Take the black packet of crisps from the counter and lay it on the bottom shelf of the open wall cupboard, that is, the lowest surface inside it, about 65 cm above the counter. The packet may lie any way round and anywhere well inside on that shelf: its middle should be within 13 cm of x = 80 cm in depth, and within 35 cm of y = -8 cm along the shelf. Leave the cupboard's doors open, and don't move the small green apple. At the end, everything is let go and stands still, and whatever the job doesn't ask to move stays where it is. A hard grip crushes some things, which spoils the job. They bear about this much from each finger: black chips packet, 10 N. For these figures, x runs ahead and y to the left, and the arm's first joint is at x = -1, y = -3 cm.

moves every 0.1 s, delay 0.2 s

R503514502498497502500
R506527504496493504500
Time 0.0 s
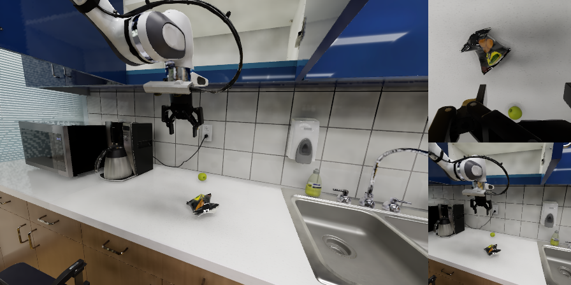C509 R472518376502598519403497525088e420430257

R513551508492487509500
R519568513489482512500
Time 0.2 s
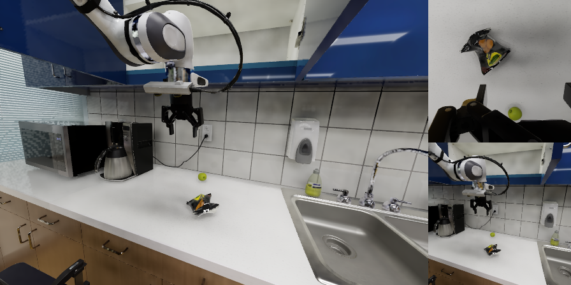C509 R472519375502598518403497524088e420430258

R527578520488479514500
R533581527486478514500
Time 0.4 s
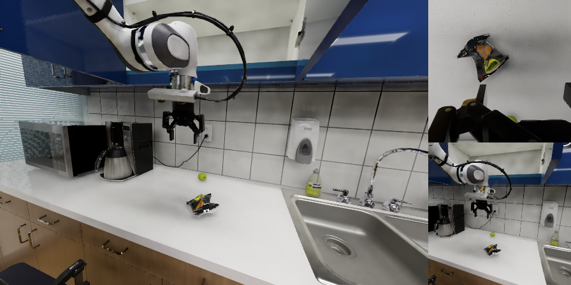C509 R473524375498599515402495520088e421430261

R537580532485477514500
R539578534485476515500
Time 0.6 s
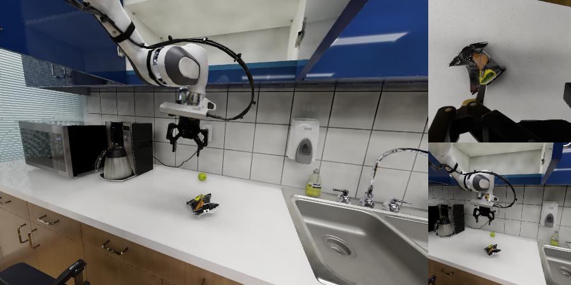C509 R476538375488599508401488509088e426430274

R543576537485476515500
R547574537485476516500
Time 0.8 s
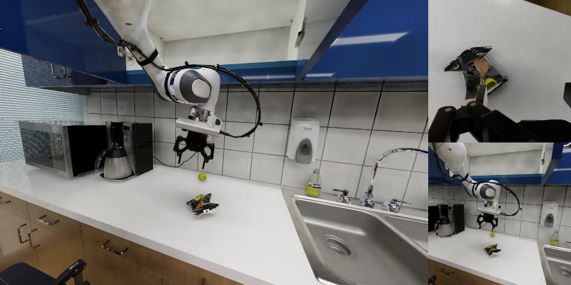C509 R480550378481598499402481499088e431433290

R545564536486478515500
R541555535488481514500
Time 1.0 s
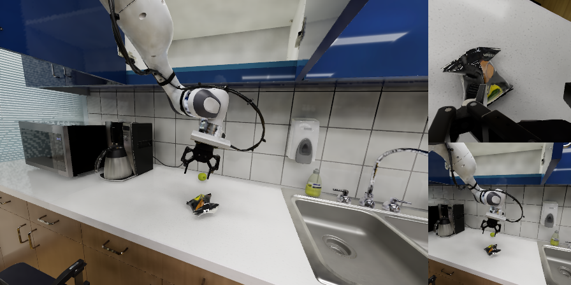C509 R485562381475596489404474489088e437440305

R532540531492485511500
R524527527494489509500
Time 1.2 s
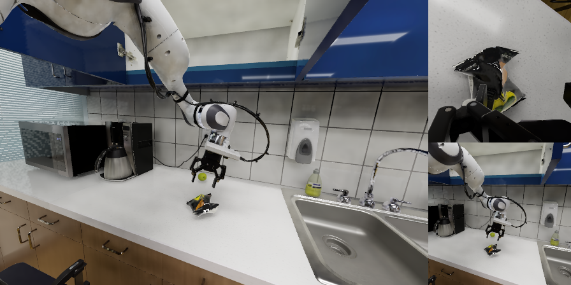C509 R492572384471593478408467481088e443451318

R515511520497493507500
R509500515499496505500
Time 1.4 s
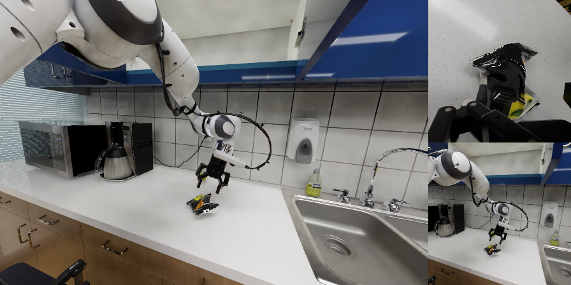C509 R496580387468591472411461476088e448460326

R506494511500498503500
R503492508
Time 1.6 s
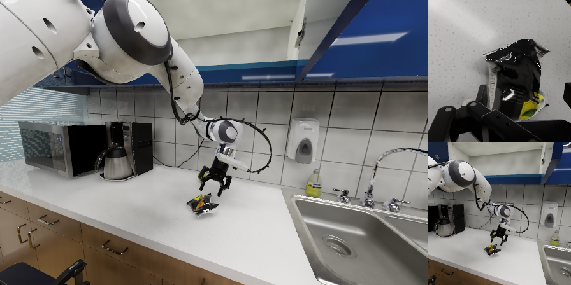C509 R498583389467589469413459474088e451466330

R501492506
R501494505
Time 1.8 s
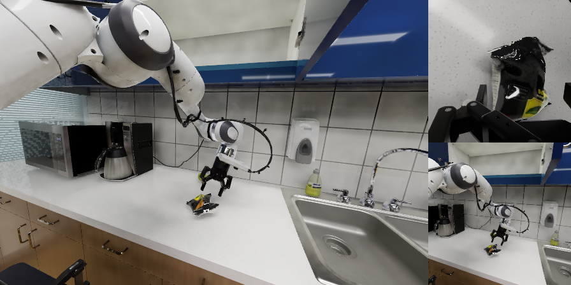C509 R499583390467589468413458474088e451468330

R501496504
R501499502
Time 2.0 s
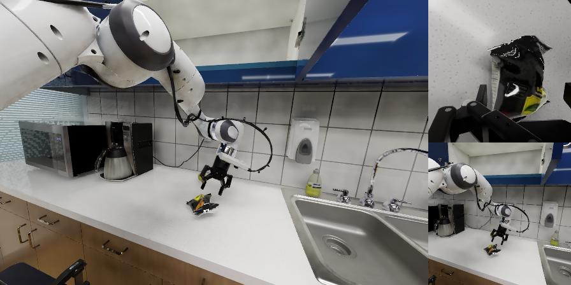C509 R499582391467589468413458473088e452468330

hold
hold
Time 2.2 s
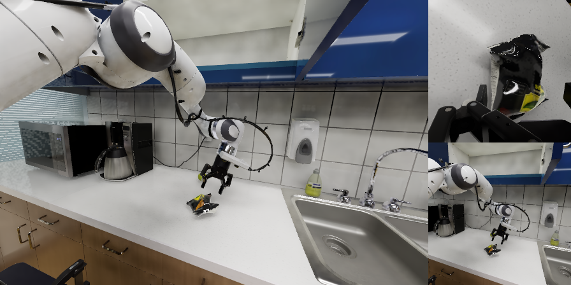C509 R499581391466589469414457473088e452468330

hold
hold
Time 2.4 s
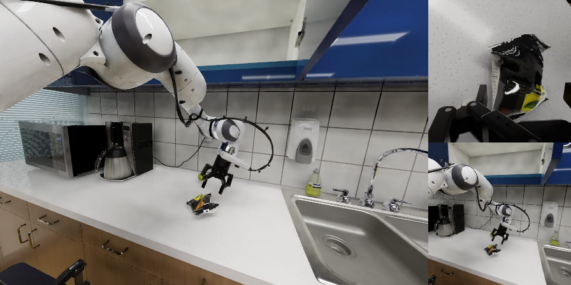C509 R500581391466588468414457473088e453469330

hold
hold
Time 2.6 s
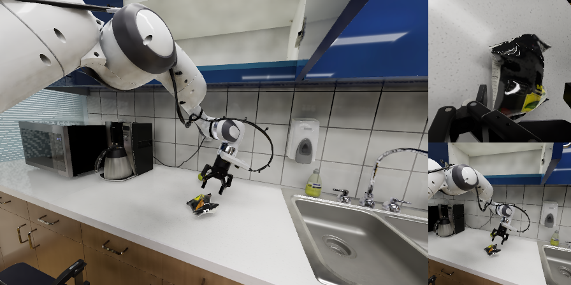C509 R499581391465588468414457473088e453469331

hold
R496511495
R492523491
R488535487
R487544486
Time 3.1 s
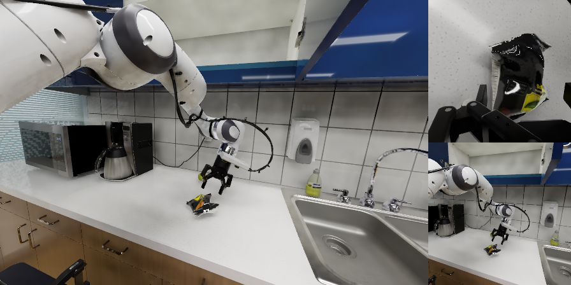C509 R499582391465588468414456473088e453469331

R489540488
R491533490
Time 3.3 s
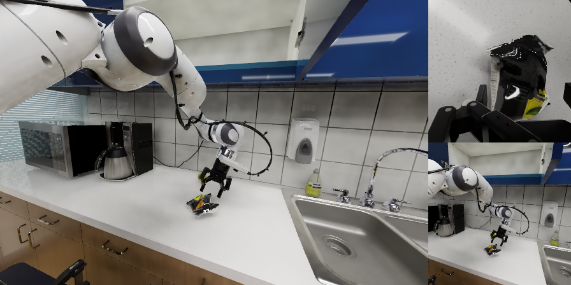C509 R497586390464588468415455474088e453470331

R494522493
R495515495
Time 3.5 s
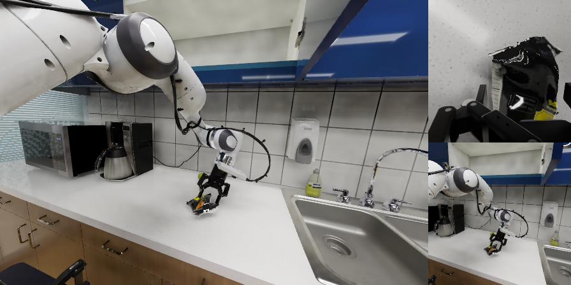C509 R496592388464587467415455474088e453471332

R497510497502500498500
R498507498502500498500
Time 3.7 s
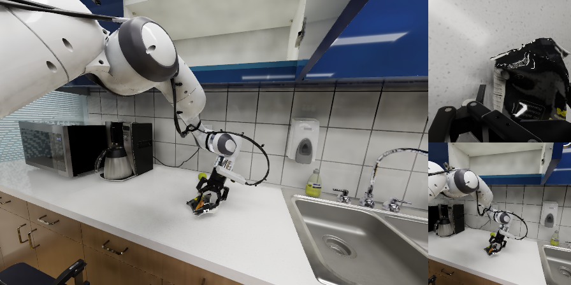C509 R495596387464587467415455474088e453472332

R498506498
R499505498502500498500
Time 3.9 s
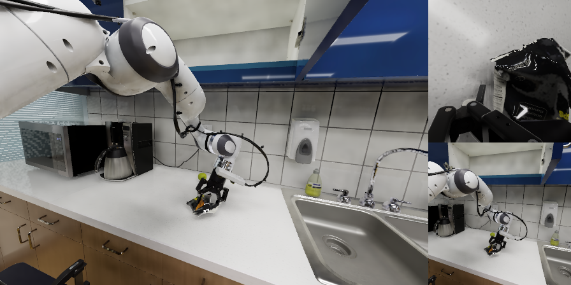C509 R495596387464587467415455474088e453472333

R499505498
R499505498
R499505498
R498503497
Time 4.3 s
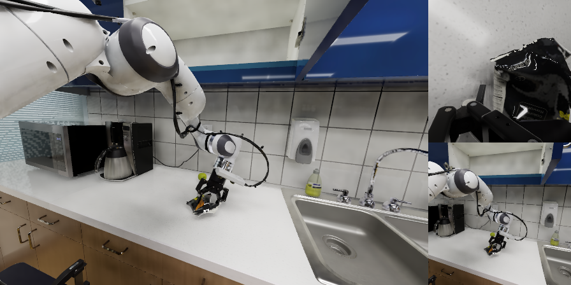C509 R495597387464587467415455474088e453472333

R498500498
R498497498
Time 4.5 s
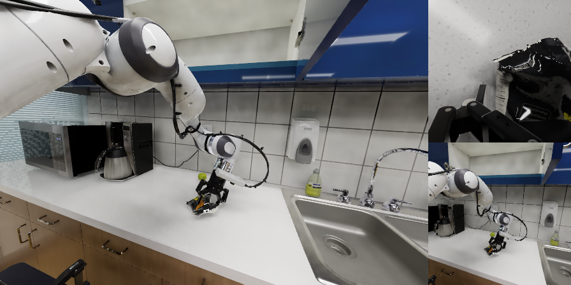C509 R495598387464588468414456474088e453472333

R499496499
R499496498
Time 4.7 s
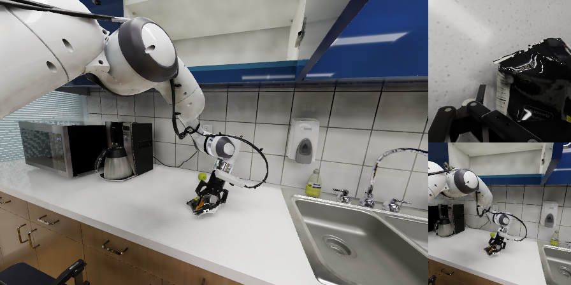C509 R495599387465588468414456473088e453472333

R500497499
hold
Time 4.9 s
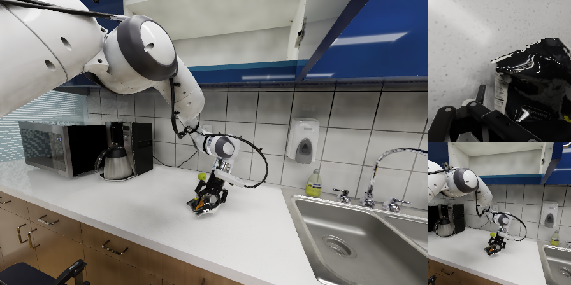C509 R494598387465588469414456473088e452471332

hold
hold
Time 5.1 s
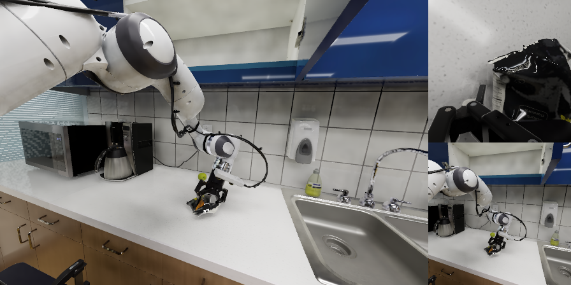C509 R494598386465588469414457473088e452471332

R501501500
hold
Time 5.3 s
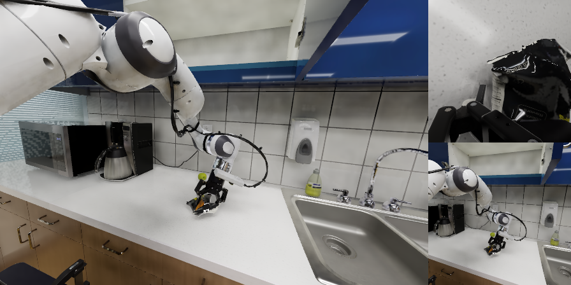C509 R494598386465588469414457473088e452471332

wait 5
R501502500
R501503500
R501503500
R501503500
R501503500
R501503500
R501503500
R501503501
R501502501
R501501502
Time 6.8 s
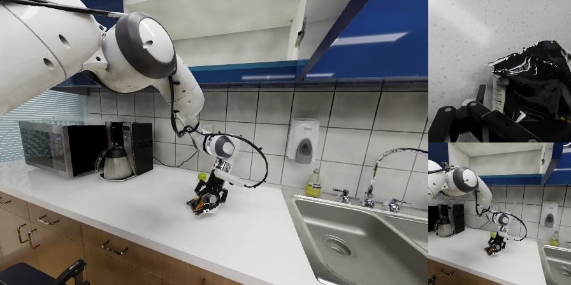C509 R494598386465588469414457473088e452471332

R501500502
R501499502
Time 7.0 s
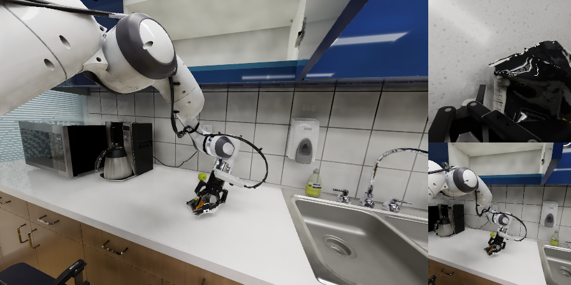C509 R494598386465588468414457473088e452471332

R501499502
R501499502
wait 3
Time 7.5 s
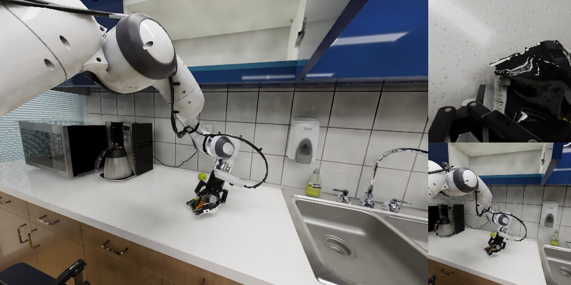C509 R494598386465588469414457473088e452471332

hold
hold
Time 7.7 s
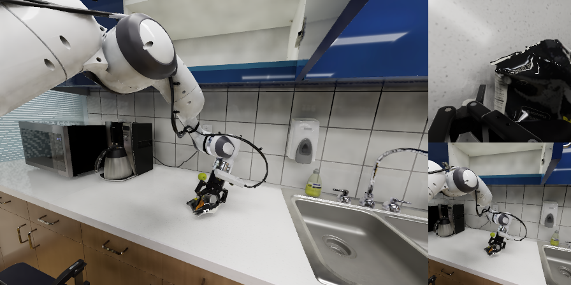C509 R494598386465589469414457473088e452471332

hold
R499500499500500500480
R499500499500500500480
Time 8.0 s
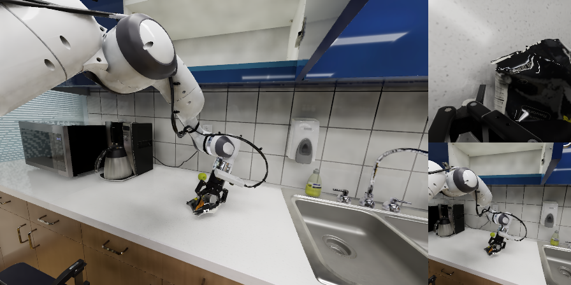C509 R494598386465589469414457473088e452471332

R499500499500500500483
R499500499500500500493
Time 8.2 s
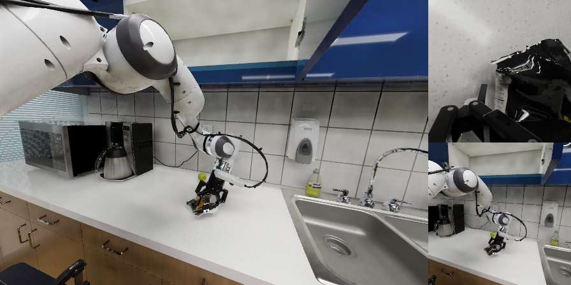C509 R494598386465589469414457473085e452471332

hold
hold
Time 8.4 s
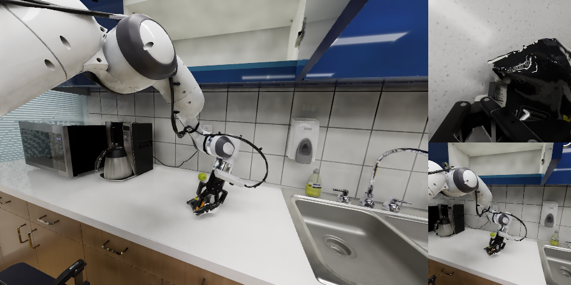C509 R494598386466589469414457473068e452471332

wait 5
R499495499
R499489499
R498477498
R497464497
R491449492500504501500
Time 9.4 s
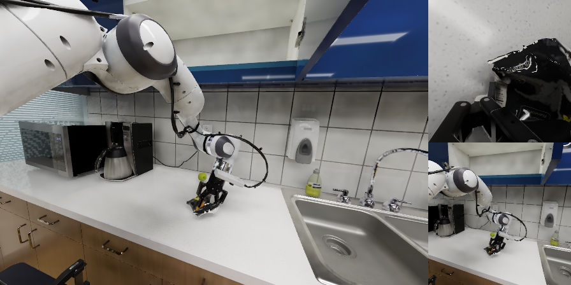C509 R495598387466589469414457473068e452471332

R485438485501507502500
R478434478501511502500
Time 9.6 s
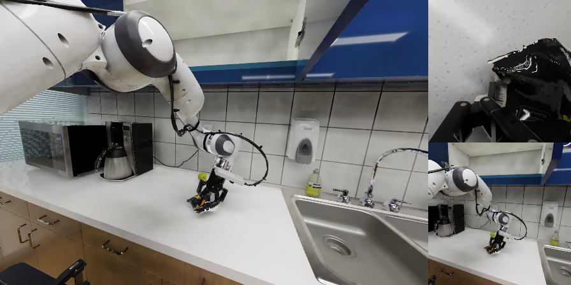C509 R495595387465589470414457473068e452469331

R472433474502514502500
R470441473501514502500
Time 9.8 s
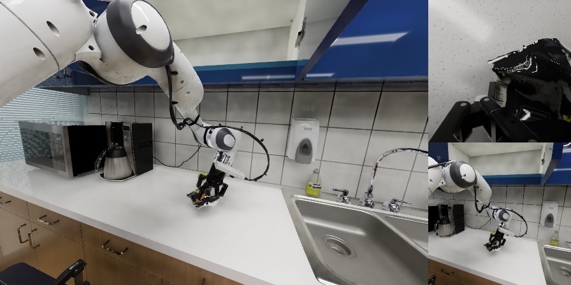C509 R494588387464589472413457474068e451465328

R470448474501512502500
R476465479500509502500
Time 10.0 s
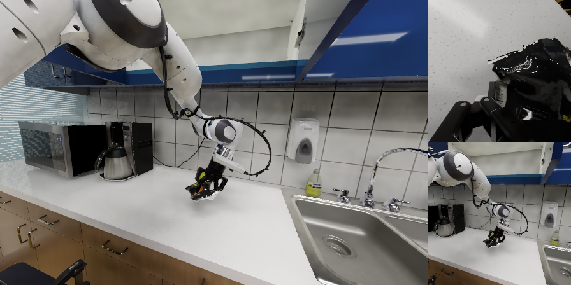C509 R491579385462589475412457479068e449458324

R482479485499506501500
R488489489499504501500
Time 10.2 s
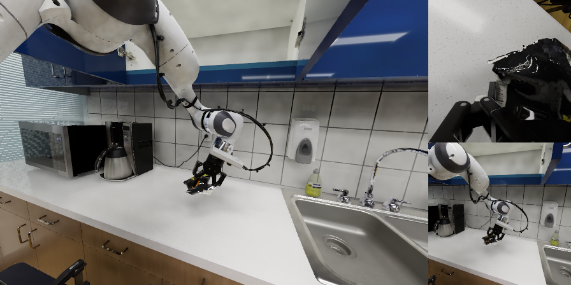C509 R489572382460589478412456483068e447452319

R491495493
R494496495
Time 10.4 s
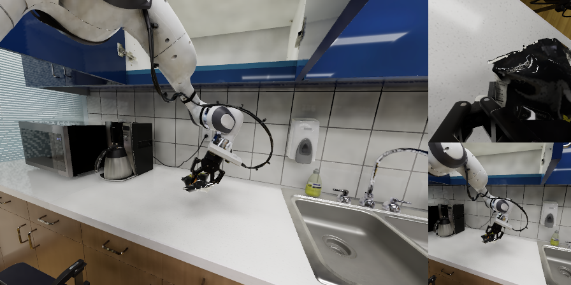C509 R487570381459589480412456484068e445450316

R495495496
R496494497
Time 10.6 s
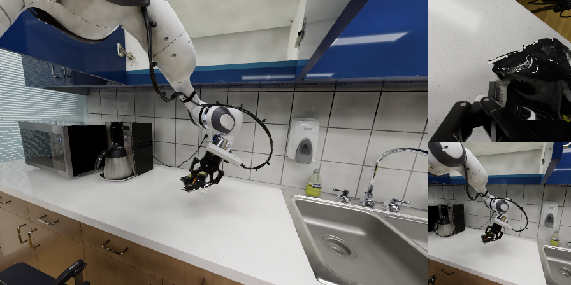C509 R486569380458589480412455485068e445449316

R497494498
R498495499
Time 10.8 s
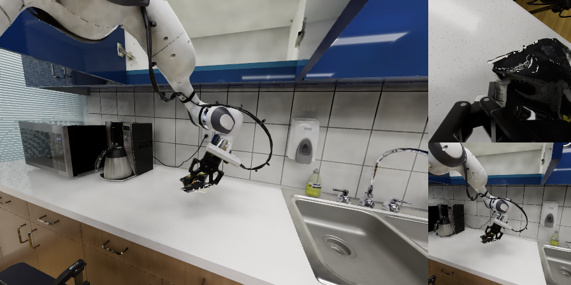C509 R485570379458588479412455486068e445449316

R500498499
hold
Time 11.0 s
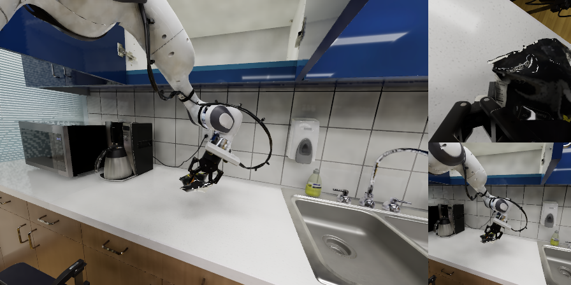C509 R485568379458589480412455487068e444448315

hold
hold
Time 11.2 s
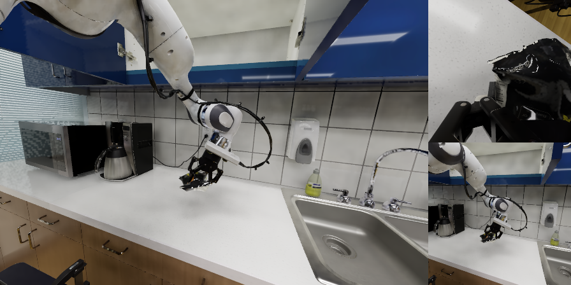C509 R485568379458589480412455487068e444448314

hold
hold
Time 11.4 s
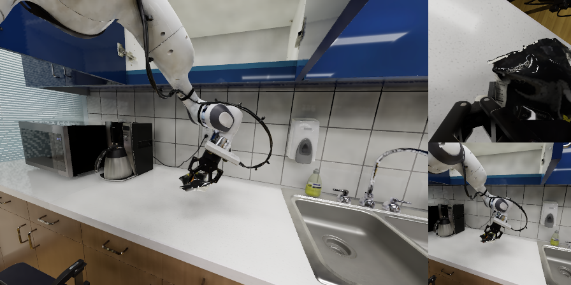C509 R485568379458589480412455487068e444448314

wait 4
R499489502501505501500
R497476503502511502500
R494452504505523504500
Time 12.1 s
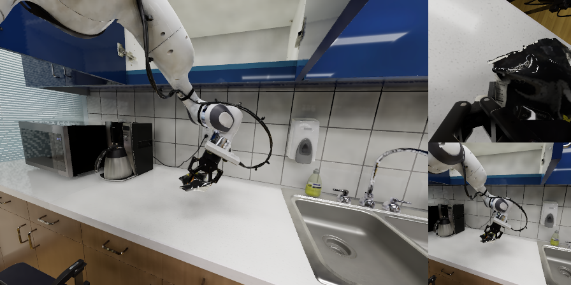C509 R485568379458589480412455487068e444448314

R491430503507531505500
R487411500509535506500
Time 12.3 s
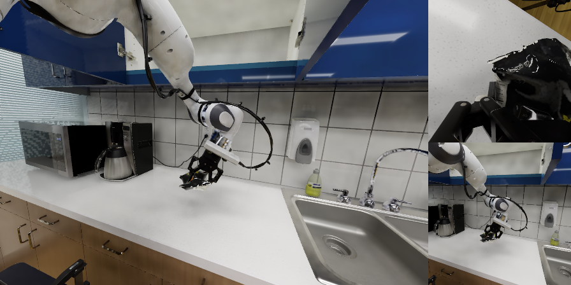C509 R484566380456588483411455492068e444447313

R483401497510536507500
R478400496510537507500
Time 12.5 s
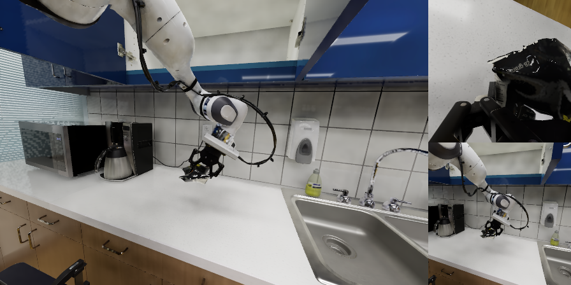C509 R484557383453588494412453505068e443444309

R476403495509537507500
R474406495508536507500
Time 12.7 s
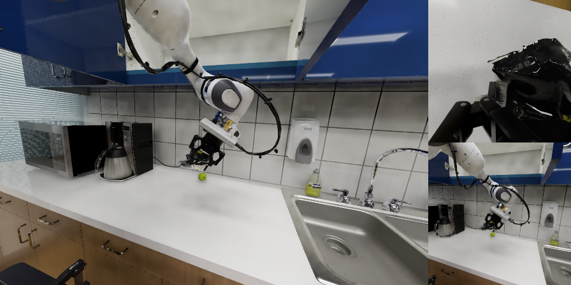C509 R484547384451587504414451515068e441440302

R475408497508535506500
R477409499508534505500
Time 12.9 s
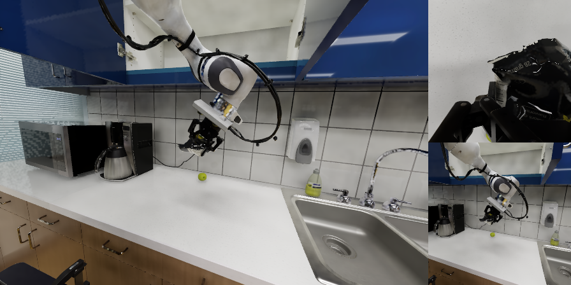C509 R481528385450584521422446531068e435434289

R478410501509534505500
R478410502509534505500
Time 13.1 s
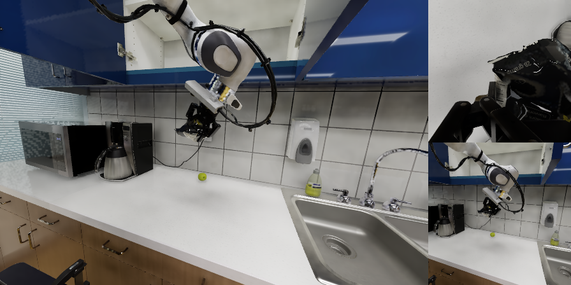C509 R478513385451581532431442542068e431431279

R478411502508534505500
R479412502508534505500
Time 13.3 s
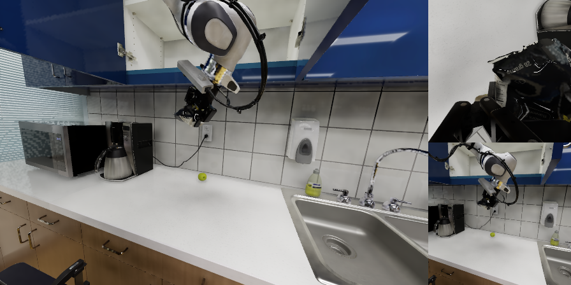C509 R476499386455578544440438550068e426430269

R481412502508534504500
R482413502506528503500
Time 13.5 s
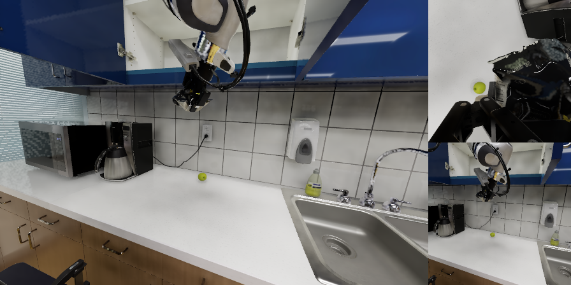C509 R473485387461575554451434557068e421430260

R483414502505523503500
R487414506503519502500
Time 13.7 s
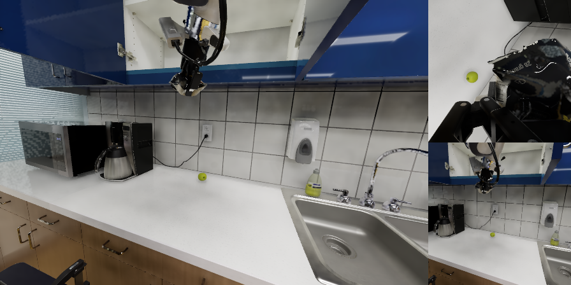C509 R469470388468571562462430561068e416431253

R493412511502518501500
R499415526501518500500
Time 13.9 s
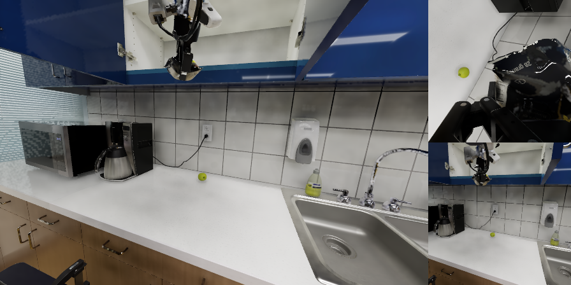C509 R466460388472569567469428562068e413432249

R503418538501518500500
R512434559499513500500
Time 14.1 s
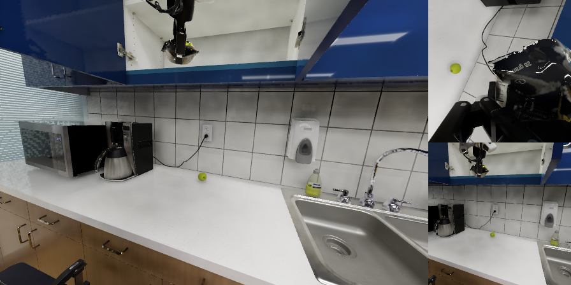C509 R463443389478566572478425562068e410433247

R521449578499509499500
R531472594498505499500
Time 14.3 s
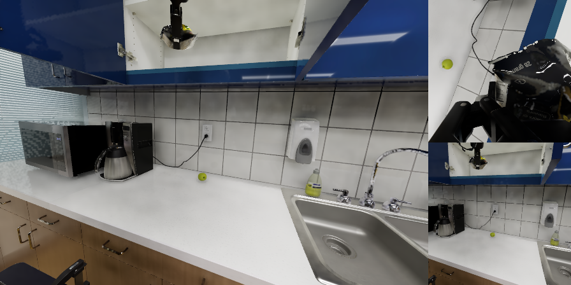C509 R461433391482565574482424562068e410433249

R538488604497503499500
R539499602497502499500
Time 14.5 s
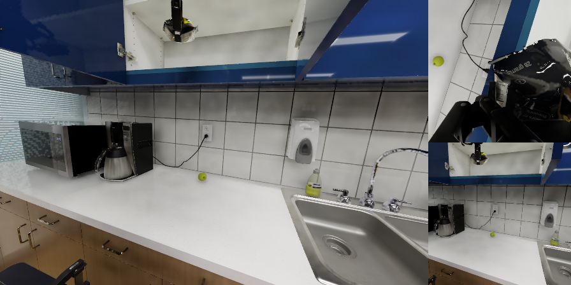C509 R461424398486564576485423562068e412431255

R537502596498502498500
R531504582
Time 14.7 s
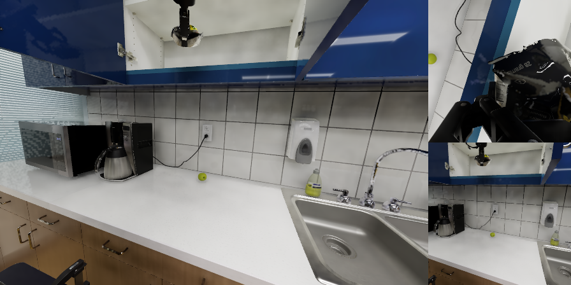C509 R465422414486565575487424563068e420430270

R525504570
R519506554
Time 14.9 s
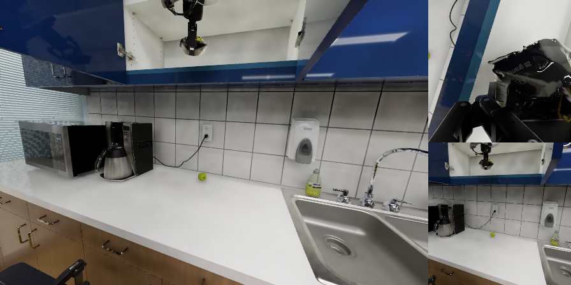C509 R470425427486566574487425565068e426431282

R516508542
R512508530
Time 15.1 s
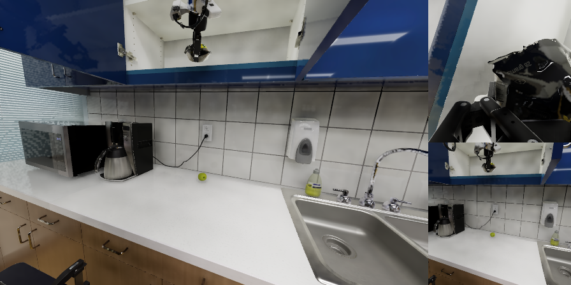C509 R473427436486566574487425565068e430433291

R510507522501502498500
R507504515501502498500
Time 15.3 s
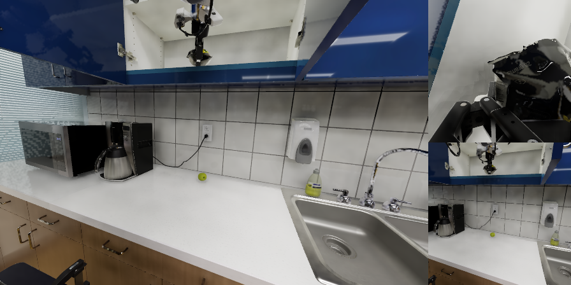C509 R475429441486566573487425565068e433435296

R506502511502502498500
R505499508502502498500
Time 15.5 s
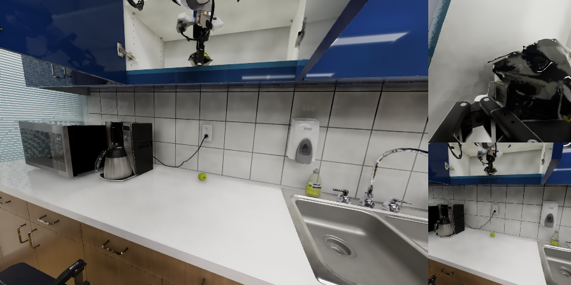C509 R476431443486567573487425565068e433436298

R504498506
R503499505
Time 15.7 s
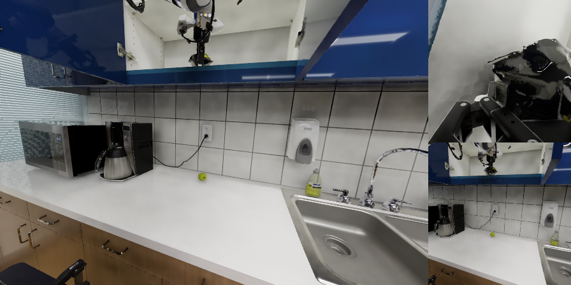C509 R476432445486566574487425565068e434436299

R503499505
R502500505
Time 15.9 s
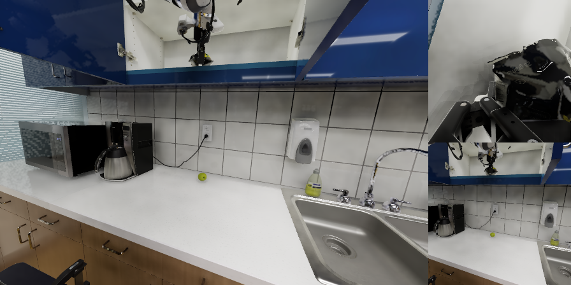C509 R476432445487566574487425565068e434436299

R502500505
R502500504
R503501503
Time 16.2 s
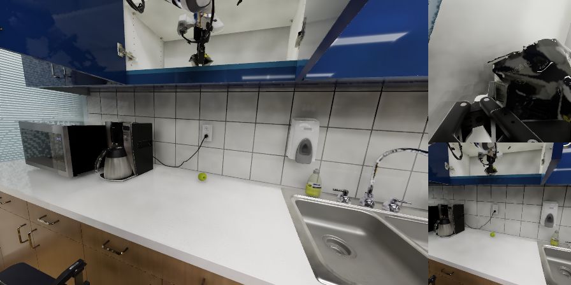C509 R476431445487566574487424564068e434436299

R503501501
R502500500
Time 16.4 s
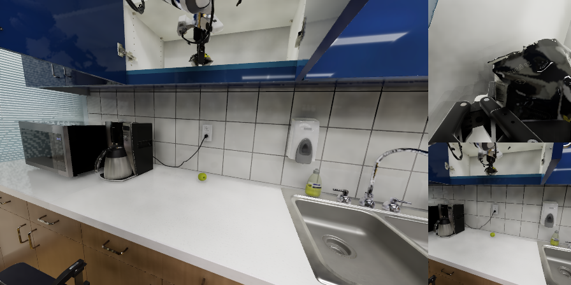C509 R476431446488565575487424564068e434437299

hold
hold
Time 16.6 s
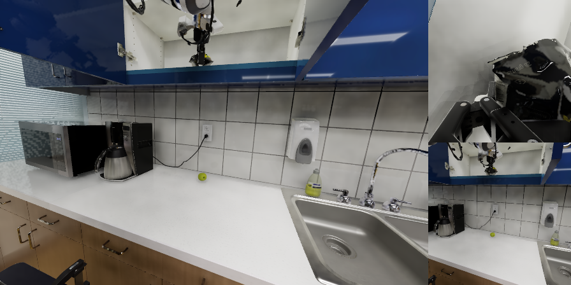C509 R477432446488565575486424564068e434437299

hold
R501499499500500500520
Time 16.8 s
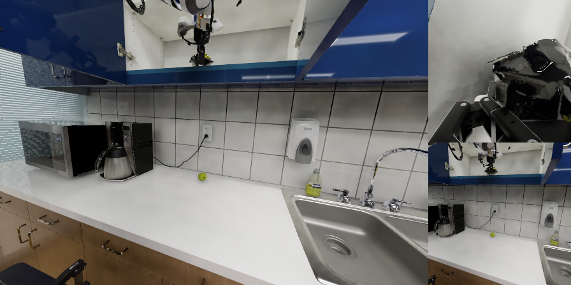C509 R477432446489565575487424564068e434437299

R500499499500500500520
R500499499500500500517
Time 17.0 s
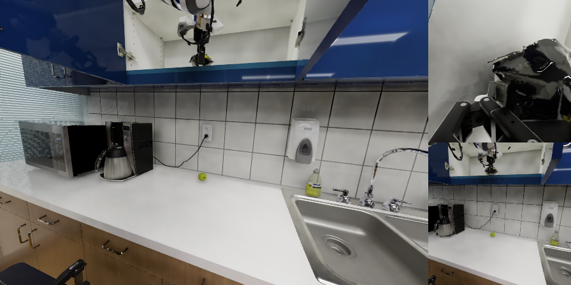C509 R477432446489565575487424564069e434437299

R499499500500499500508
hold
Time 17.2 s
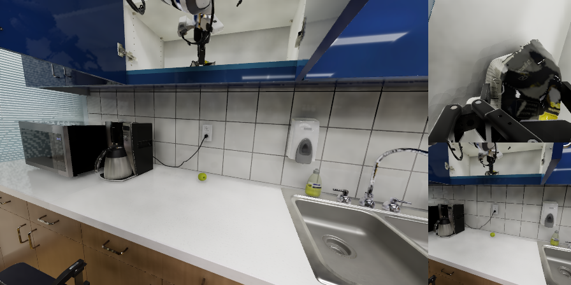C509 R477432446489565575487424564084e434437299

hold
hold
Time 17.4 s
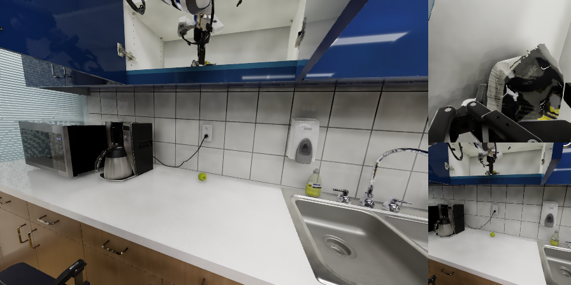C509 R477432446489565575487424564088e434437299

hold
hold
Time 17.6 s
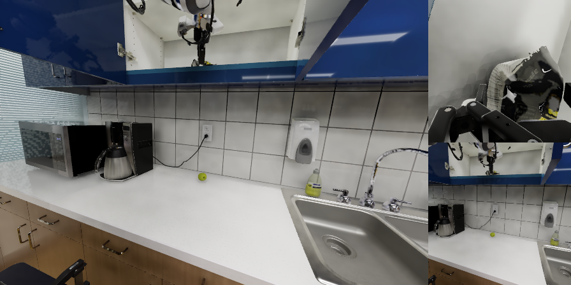C509 R477432446489565575487424564088e434437299

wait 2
R501496495
R501490490
R503479479
R503469470
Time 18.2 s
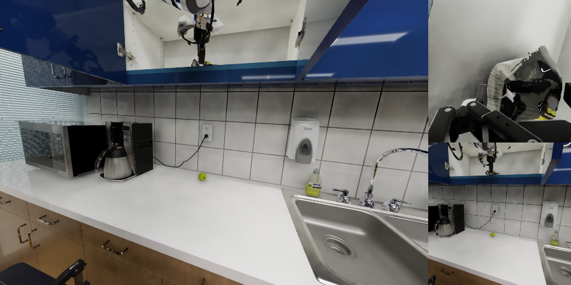C509 R477431446489565575487424564088e434437299

R501460456
R499455445
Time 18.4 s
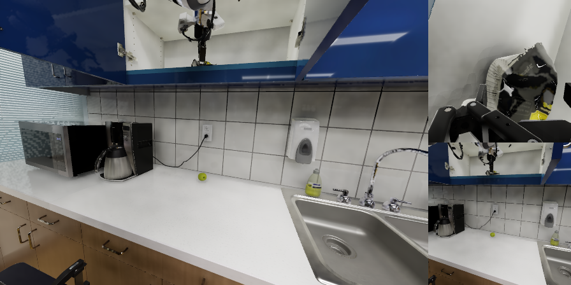C509 R478429445489565575486424564088e434437299

R491462434
R485471427
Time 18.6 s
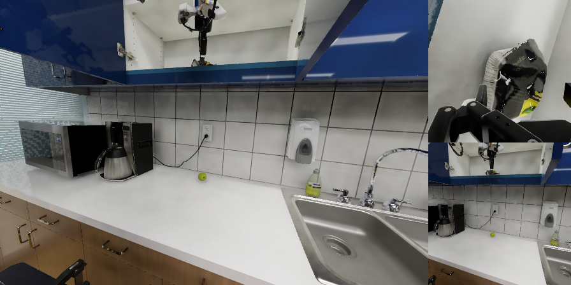C509 R479422438489565575486424564088e434436297

R481484434
R481496441
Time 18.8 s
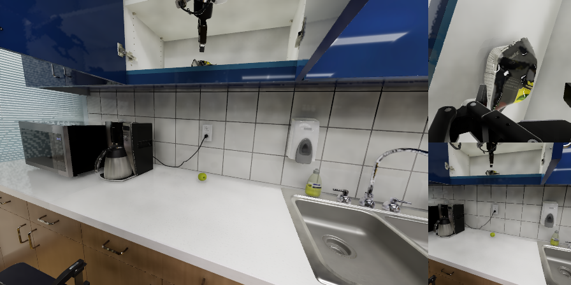C509 R479415430490565575485424564088e432434292

R486506459
R491512474
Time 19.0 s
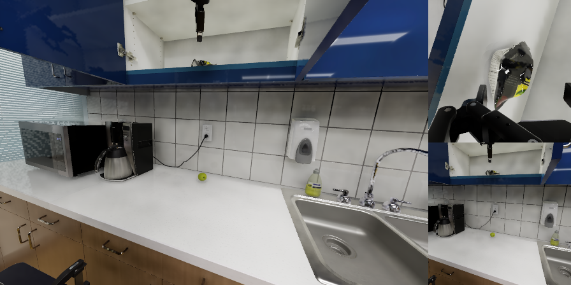C509 R477410421490565575485424564088e429432286

R496514486
R498513492
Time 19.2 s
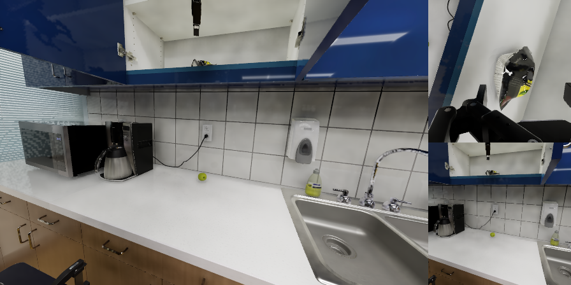C509 R475409416490565575485424564088e427431282

R500510494
R500507494
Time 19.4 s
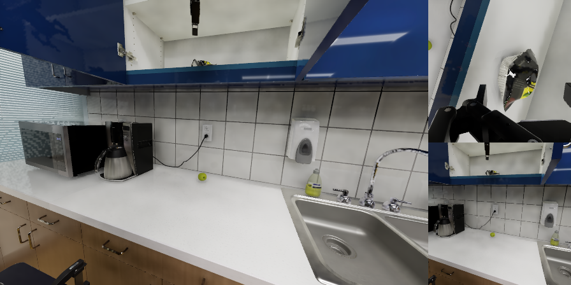C509 R474410414490566574486425564088e426430279

R500504494
R499502495
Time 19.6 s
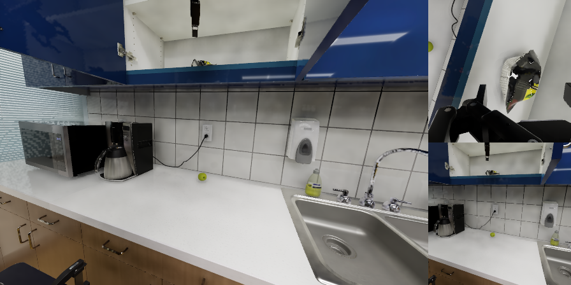C509 R474411414489566574486425565088e425430279

R498500498
R498500501
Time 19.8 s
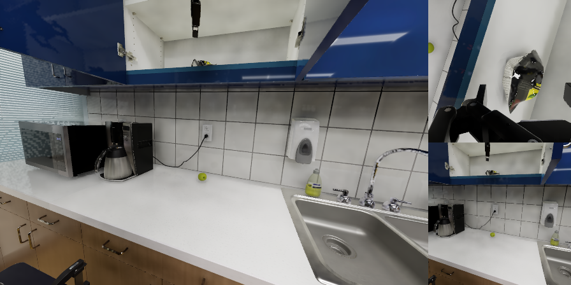C509 R474412413488566574486425565088e425430278

R499499503
R500499504
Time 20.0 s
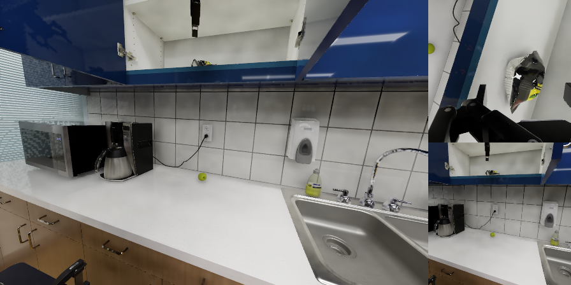C509 R474412412488566574486425564088e424430277

R501499503
R502499502
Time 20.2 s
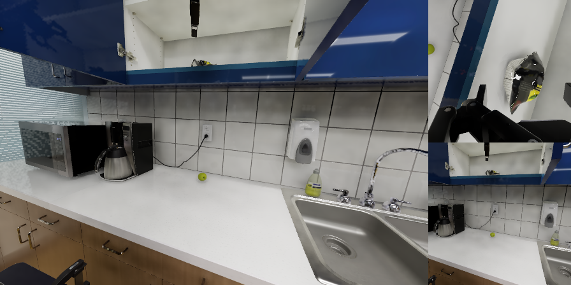C509 R473412412488566574486425564088e424430277

R502499502
R501500502
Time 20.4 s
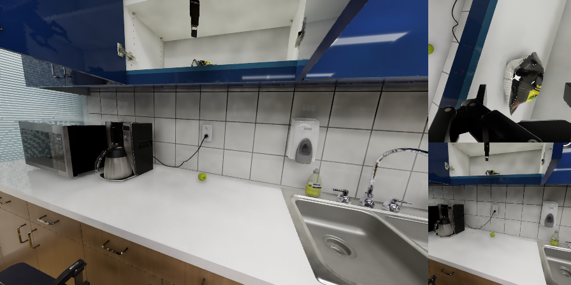C509 R473412412488565575486424564088e424430277

R501500502
R501500502
R501500502
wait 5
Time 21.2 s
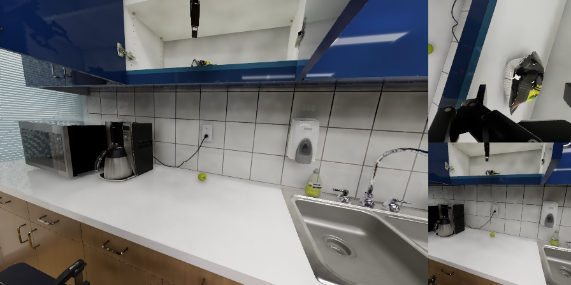C509 R474412413488565575486424564088e424430277

hold
hold
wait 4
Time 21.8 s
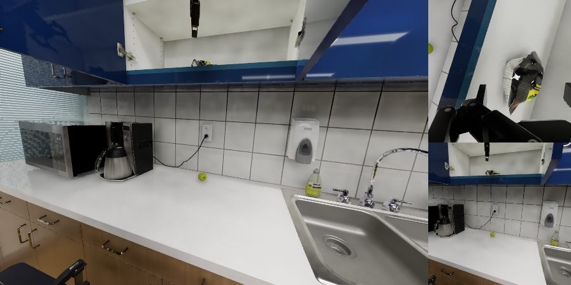C509 R474412413488565575486424564088e424430277

hold
hold
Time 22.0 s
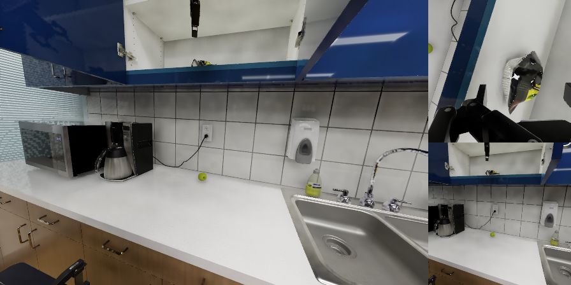C509 R474412413488565575486424564088e424430277

hold
hold
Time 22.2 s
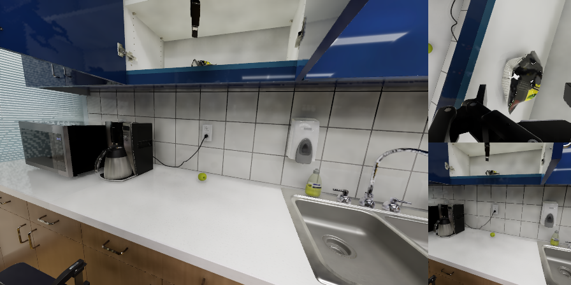C509 R474412413488565575486424564088e425430277

done
